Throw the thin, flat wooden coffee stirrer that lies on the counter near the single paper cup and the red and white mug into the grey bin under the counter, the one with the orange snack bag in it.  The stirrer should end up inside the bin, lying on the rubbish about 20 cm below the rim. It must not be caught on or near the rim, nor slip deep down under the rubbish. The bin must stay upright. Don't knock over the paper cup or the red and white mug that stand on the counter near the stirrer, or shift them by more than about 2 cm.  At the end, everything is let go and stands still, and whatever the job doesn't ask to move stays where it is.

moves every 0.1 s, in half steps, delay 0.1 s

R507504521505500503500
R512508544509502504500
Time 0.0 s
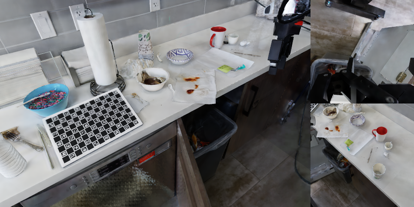C541 R595588377498595469431476432088e629486288

R522514571514502507491
R528518588514502509491
R525516587514502509494
R525516593515502511495
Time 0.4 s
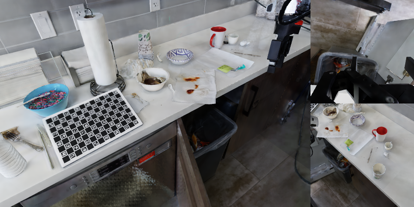C541 R598590385495597476430479431079e628486291

R522516598515502511494
R521516602515502513494
R523518605517500513494
R524518607517500511494
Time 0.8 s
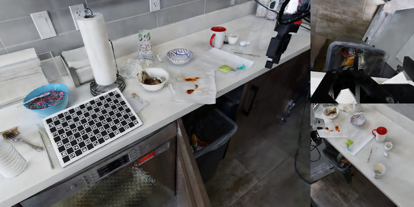C541 R602593398490598484430482431073e627488296

R526518609517500511500
R524518609517502511494
R525518611517502513494
R527518611519502512500
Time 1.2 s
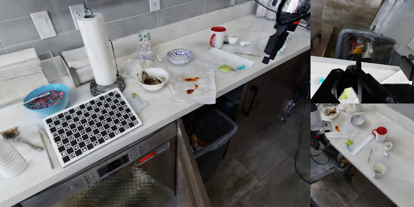C541 R606595412485599493430484430063e625490303

R527518611519500510494
R527518611519500510494
R527518611519500510500
R527520611519500510494
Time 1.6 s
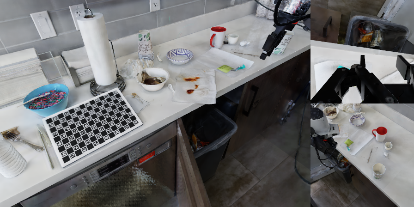C541 R610598426480598502430487430055e623493311

R527520613519500510494
R527520613519500510500
R525520613519502510494
R525520615519502512494
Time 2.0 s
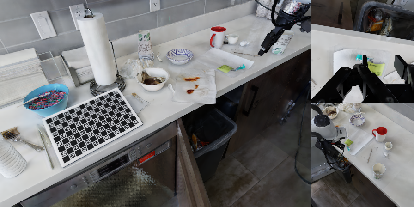C541 R614601440475596511429490430048e622498320

R524520616521500512500
R524520616521500512494
R525520615521500510494
R524520616521500510500
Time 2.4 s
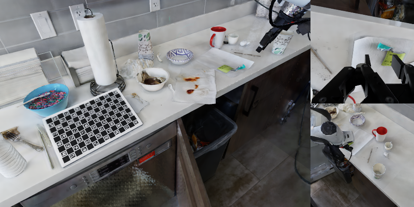C541 R618603454471593520428493431039e623504328

R524520616521500512495
R524520618521500512495
R525520615521500512500
R518514590516500509500
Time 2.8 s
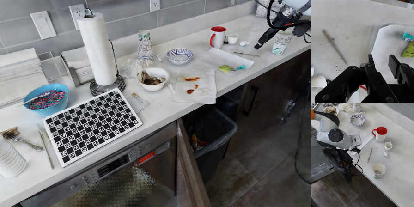C541 R622606468467590529428495431031e625512336

R514512583514500507495
R511508576514500507495
R508506574514498507500
R511506567514498507500
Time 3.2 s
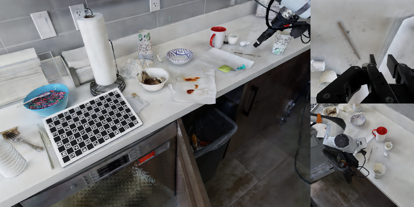C541 R625608478465587534427497432026e627519342

R511506557511498506500
R509506549511498506500
R506504544510498506500
R503502540510500506500
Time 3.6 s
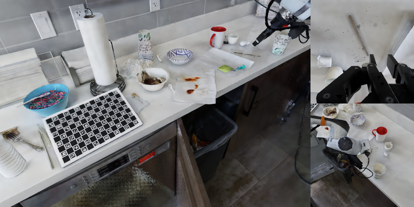C541 R627609484463585537427498432026e629524346

R504502538509500504500
R504502536509498504500
R504502536509498504500
R503502530507498505500
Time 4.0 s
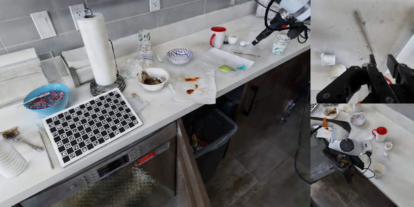C541 R627610487462584539427499432026e630527347

R503502524507498505500
R502502520505498503500
R500500516505498503500
R499498515505498503500
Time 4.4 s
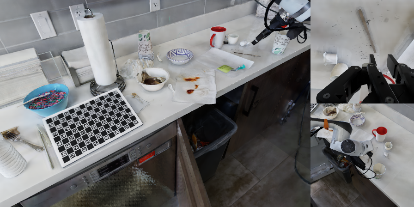C541 R628610489462583540427499432026e630529348

R499498513
R500500510
R502500508
R501500504
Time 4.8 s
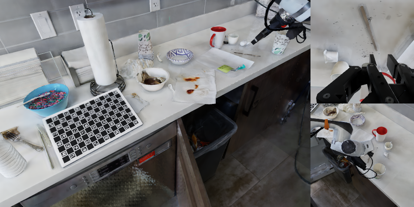C541 R628610490461582541427499432026e631530349

hold
hold
hold
hold
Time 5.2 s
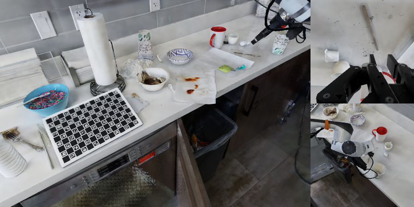C541 R628610491461582542427500431026e631530349

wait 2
R510514498502504502500
R520526500505506503500
R534548499508508507500
R546564496508510508500
R541570493508510507500
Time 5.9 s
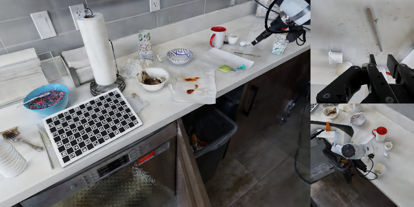C541 R630613492460580545425500434026e632532350

R535568492505508505500
R517558492503506503500
R505548493
R498536492
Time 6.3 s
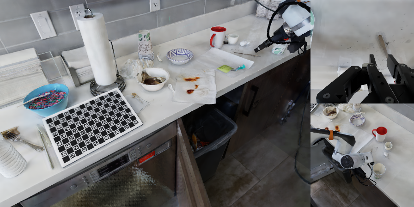C541 R636623492459577549423499437026e635535351

R497528495
R499524494
R501522494
R501516496502500500490
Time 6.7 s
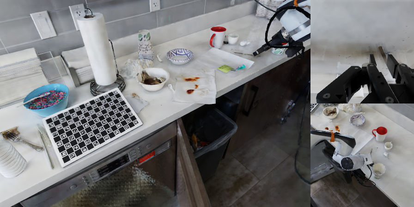C541 R635628491459577549422499437026e636537352

R501510496502500500490
R501508496500500500488
R501508494500500498495
R501508494500500498491
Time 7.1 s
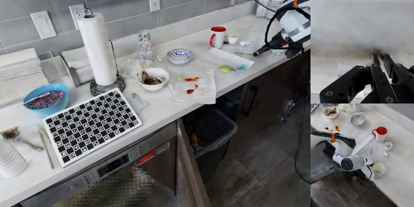C541 R636629492459576550422499437014e636538352

R501510494
R501510494498500498493
R498510492
R498510492498500498493
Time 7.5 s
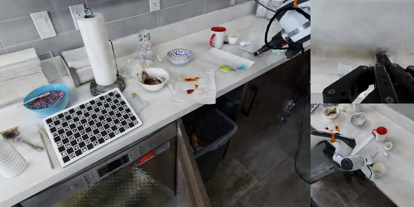C541 R636629492459576550422500437006e636538352

R498510492
R498510492
R498510492
R498510492
R498510492
R498510492
R498510492
R498510492
R498498492
R498486492
R500466492
R500446490
R501428477
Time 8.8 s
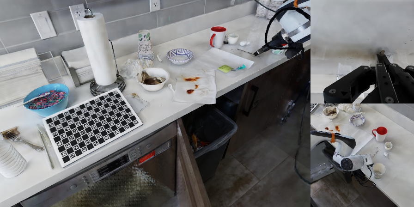C541 R636628492459576550422500437004e636537352

R502412465
R503416456
R503426450
R503446458
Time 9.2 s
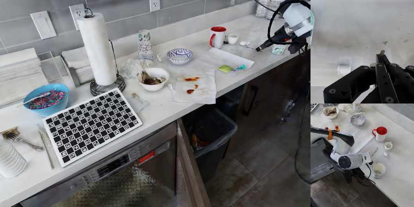C541 R636620490459576551422501437004e636531350

R503464467
R503474475
R502480483
R503478487
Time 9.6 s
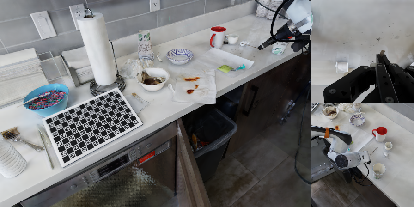C541 R636618487459576551422500437004e635526347

R502476491
R502476491
R498482492
R499492494
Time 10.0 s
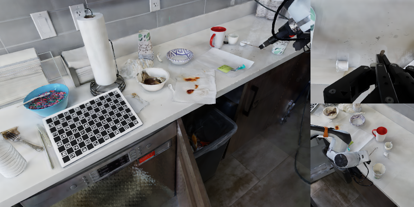C541 R637615486460577550423501437004e635525346

hold
R500504500
R498506502
R499504504
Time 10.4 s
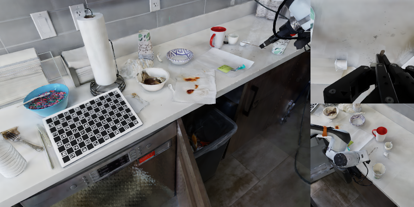C541 R636614485460577549423500437004e635524345

R499502504
R501502504
R501502504
R501502506
R501502506
R501502506
R504494481498500498497
R507486457493502497496
R509476430490502494497
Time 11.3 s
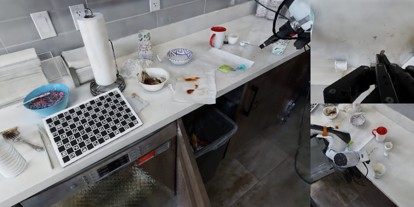C541 R637615484460577549422500437004e635523345

R508466406488502492496
R504458397486502493497
R502458387486502491496
R500460381486502491497
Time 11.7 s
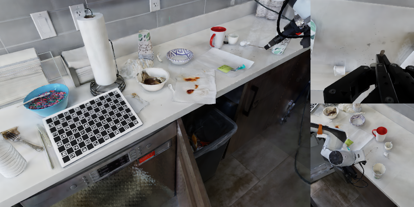C541 R639612476464582545422500438004e633516340

R499464377486502491497
R498472398489502494496
R498474398490502494497
R499476396490502492497
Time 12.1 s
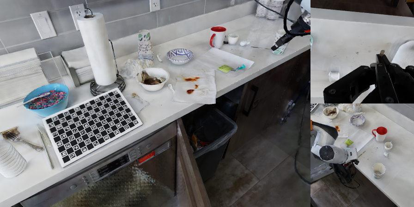C541 R640608462468586540421499439004e631507331

R500476387489504488497
R496478409494502491497
R492480408495504489497
R493486403497506486497
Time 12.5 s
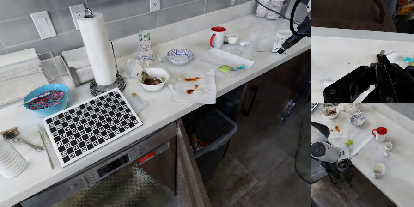C541 R641606449473590534420499439004e630500323

R495490393496506482497
R493490411497504488497
R486496411499506488497
R486504411501506485497
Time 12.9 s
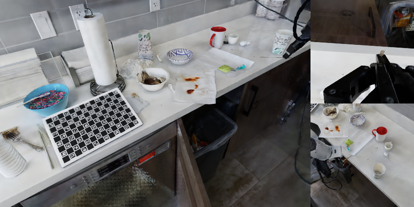C541 R641606437480593530419502441004e629494314

R484514401500508482497
R482510420501506485497
R475520426503506487497
R473528432505506487497
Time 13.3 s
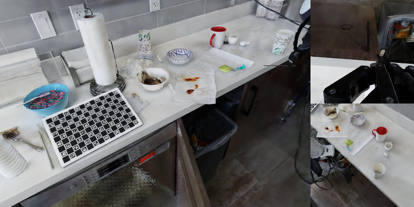C541 R639610425489595528417507444004e629491307

R470542429507506484497
R473532444506504489497
R468540456507504492497
R466546467509504494497
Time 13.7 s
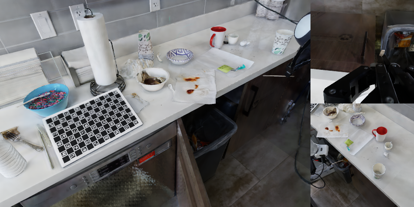C541 R636617416498596528417513446004e628490304

R462556469510506492497
R469548478508504492497
R464558487509502494497
R462564496509502496497
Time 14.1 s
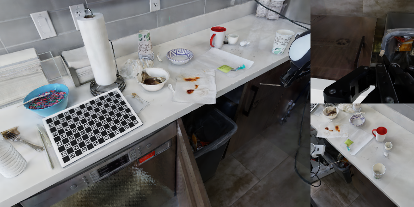C541 R630625411502595530416518449004e626491306

R459574499510502498497
R466560501508502498497
R462564504506502501497
R457566510507504503497
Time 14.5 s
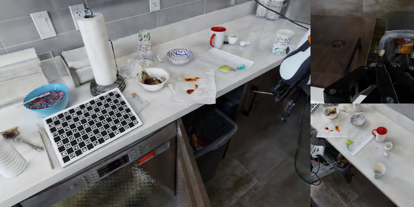C541 R625636409504595531416520450004e622494312

R452574513509504504497
R462560515509502504497
R465564518508502507497
R464566524506504509497
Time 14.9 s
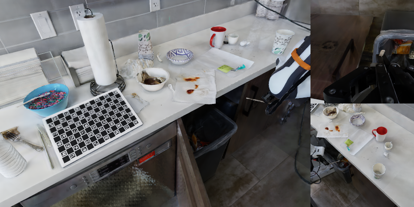C541 R618646408503594533415520450004e618499320

R457572528506504511497
R465558528508504510497
R459562529507504513497
R456566530507504515497
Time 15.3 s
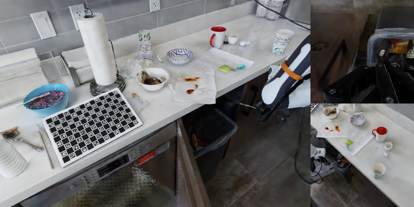C541 R613656408499594534414517451004e618506329

R448572534508502517497
R458558532507502515497
R454562533506502517497
R449564536507502521497
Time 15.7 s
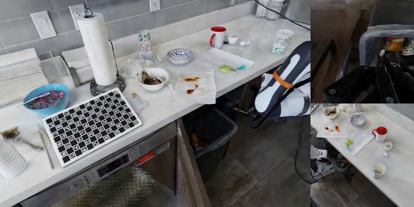C541 R606665410494594535413512452004e620514337

R441568538507502523497
R452554535506502519497
R449556538507502521497
R442558542507502523497
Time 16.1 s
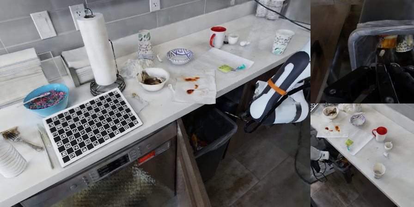C541 R599675411486593535412504452004e625523345

R432562544508504527497
R447550540509504523497
R444550543509504523497
R439552546508504525497
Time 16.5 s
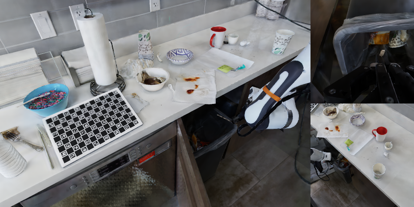C541 R591683414477591535412496452004e629534351

R429554549508504527497
R442542546509506523497
R443542547509506523497
R435544549510508525497
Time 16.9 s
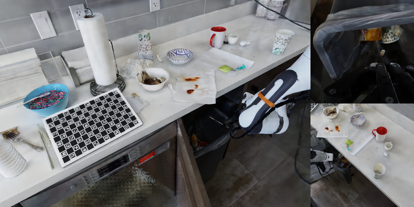C541 R582691417468588536413488453004e633546355

R426546553510508526497
R441536550509508523497
R445534549511508520497
R450528550511508520497
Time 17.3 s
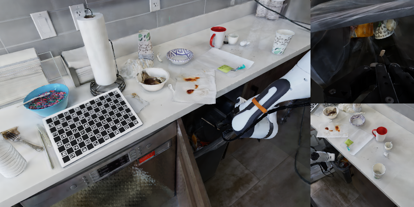C541 R573698420460584537414480453004e635558357

R449524548510508518497
R455520547510508516497
R466514542509508514497
R474510539509508512497
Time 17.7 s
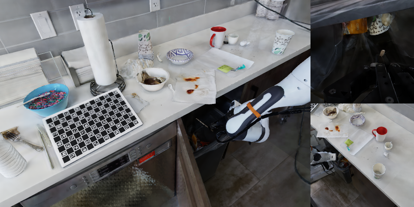C541 R565703424455580539415475454004e636568358

R479504535508508510497
R483502533508508508497
R484500530508506508497
R484498530508506508497
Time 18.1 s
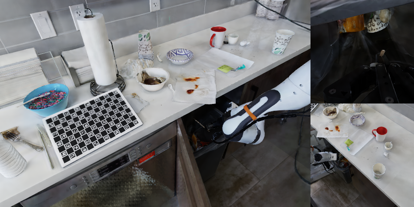C541 R562705426453578541415473455004e636574357

R484498528508506507497
R486498528508506507497
R491496525508506507497
R495494524507504505497
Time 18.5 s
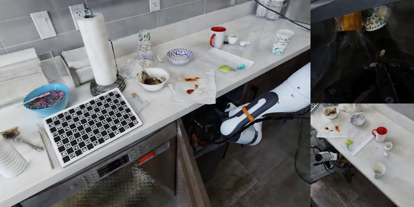C541 R559707427452577542415471455004e635576357

R498492521507504505497
R500490520507504503497
R500488520505504503497
R500488518505504503497
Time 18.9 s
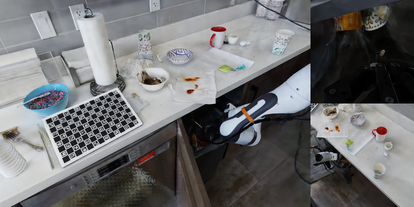C541 R559707427451577542415471455004e635578357

R502490516505504503497
R502496510
R503500503
hold
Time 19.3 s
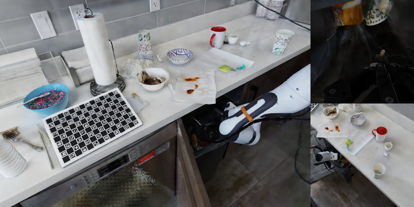C541 R559706430451575545415471456004e635578357

hold
hold
hold
hold
R500498500500498498527
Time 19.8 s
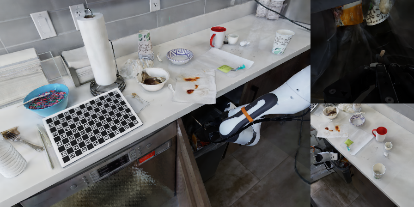C541 R559706430451575545415470457004e636579357

R500500500500500498527
R500500500500500498524
R500500498500500498515
R500500498500500498505
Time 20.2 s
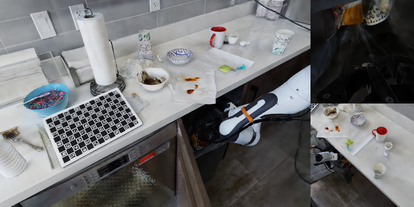C541 R559706430451575545415470457029e636579357

hold
hold
hold
hold
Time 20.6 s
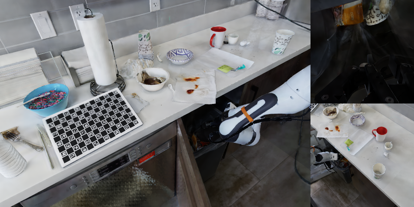C541 R559706430451575545415471456032e635579357

hold
hold
R504498501
R523486493499498496500
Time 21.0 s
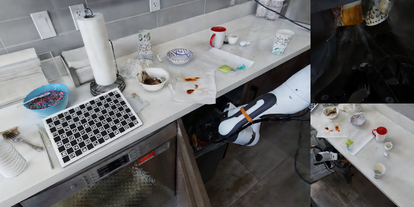C541 R558706429451575545415471457032e635579357

R544478484496496493500
R563464472495496487500
R577452460492494483500
R574450457492494483500
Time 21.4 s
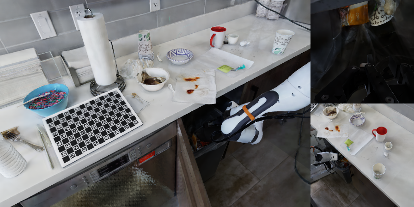C541 R564704429454577545414474456032e636574357

R588434446491494477514
R601422437490494472514
R611408428488494466526
R613396426490494463516
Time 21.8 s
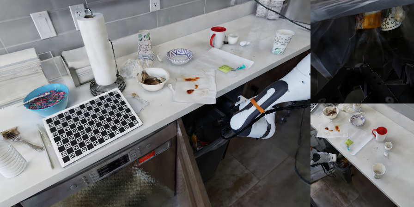C541 R577696426463582543412484455045e636558357

R602392426490494463532
R593396428488494466523
R575412432487494470524
R560428438489496476515
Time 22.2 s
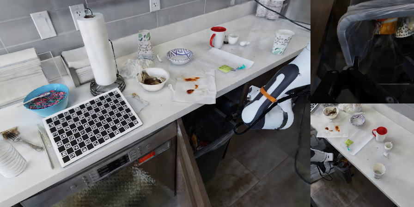C541 R593681421478588542411499455077e630536352

R535456447488496484508
R517482455490496492500
R504500464491496496500
R502510471491496498500
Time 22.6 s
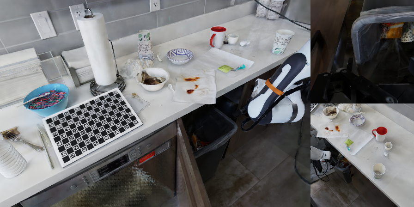C541 R599673418485590541411506455088e625525346

R501514475491496498500
R497512478492496500500
R496508482494496499500
R495504489
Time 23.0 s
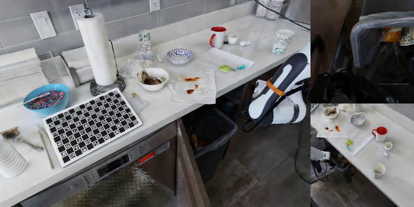C541 R600674415485591539411505454088e625524346

R495500495
R496498499
R496498501
R496498501
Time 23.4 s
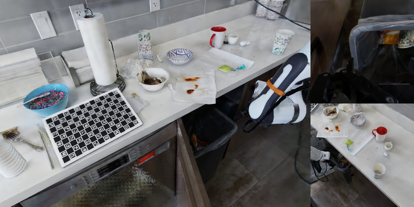C541 R599674414485592537412505453088e625524346

hold
hold
hold
hold
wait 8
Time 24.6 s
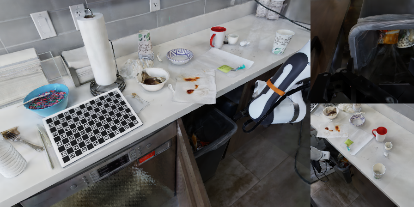C541 R599674414485592537412505453088e625524346

hold
hold
hold
hold
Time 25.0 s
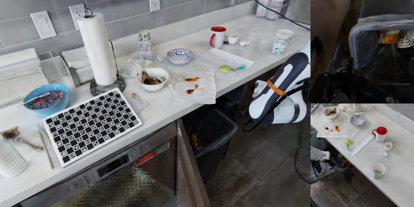C541 R599674414485592537412505453088e625524346

done
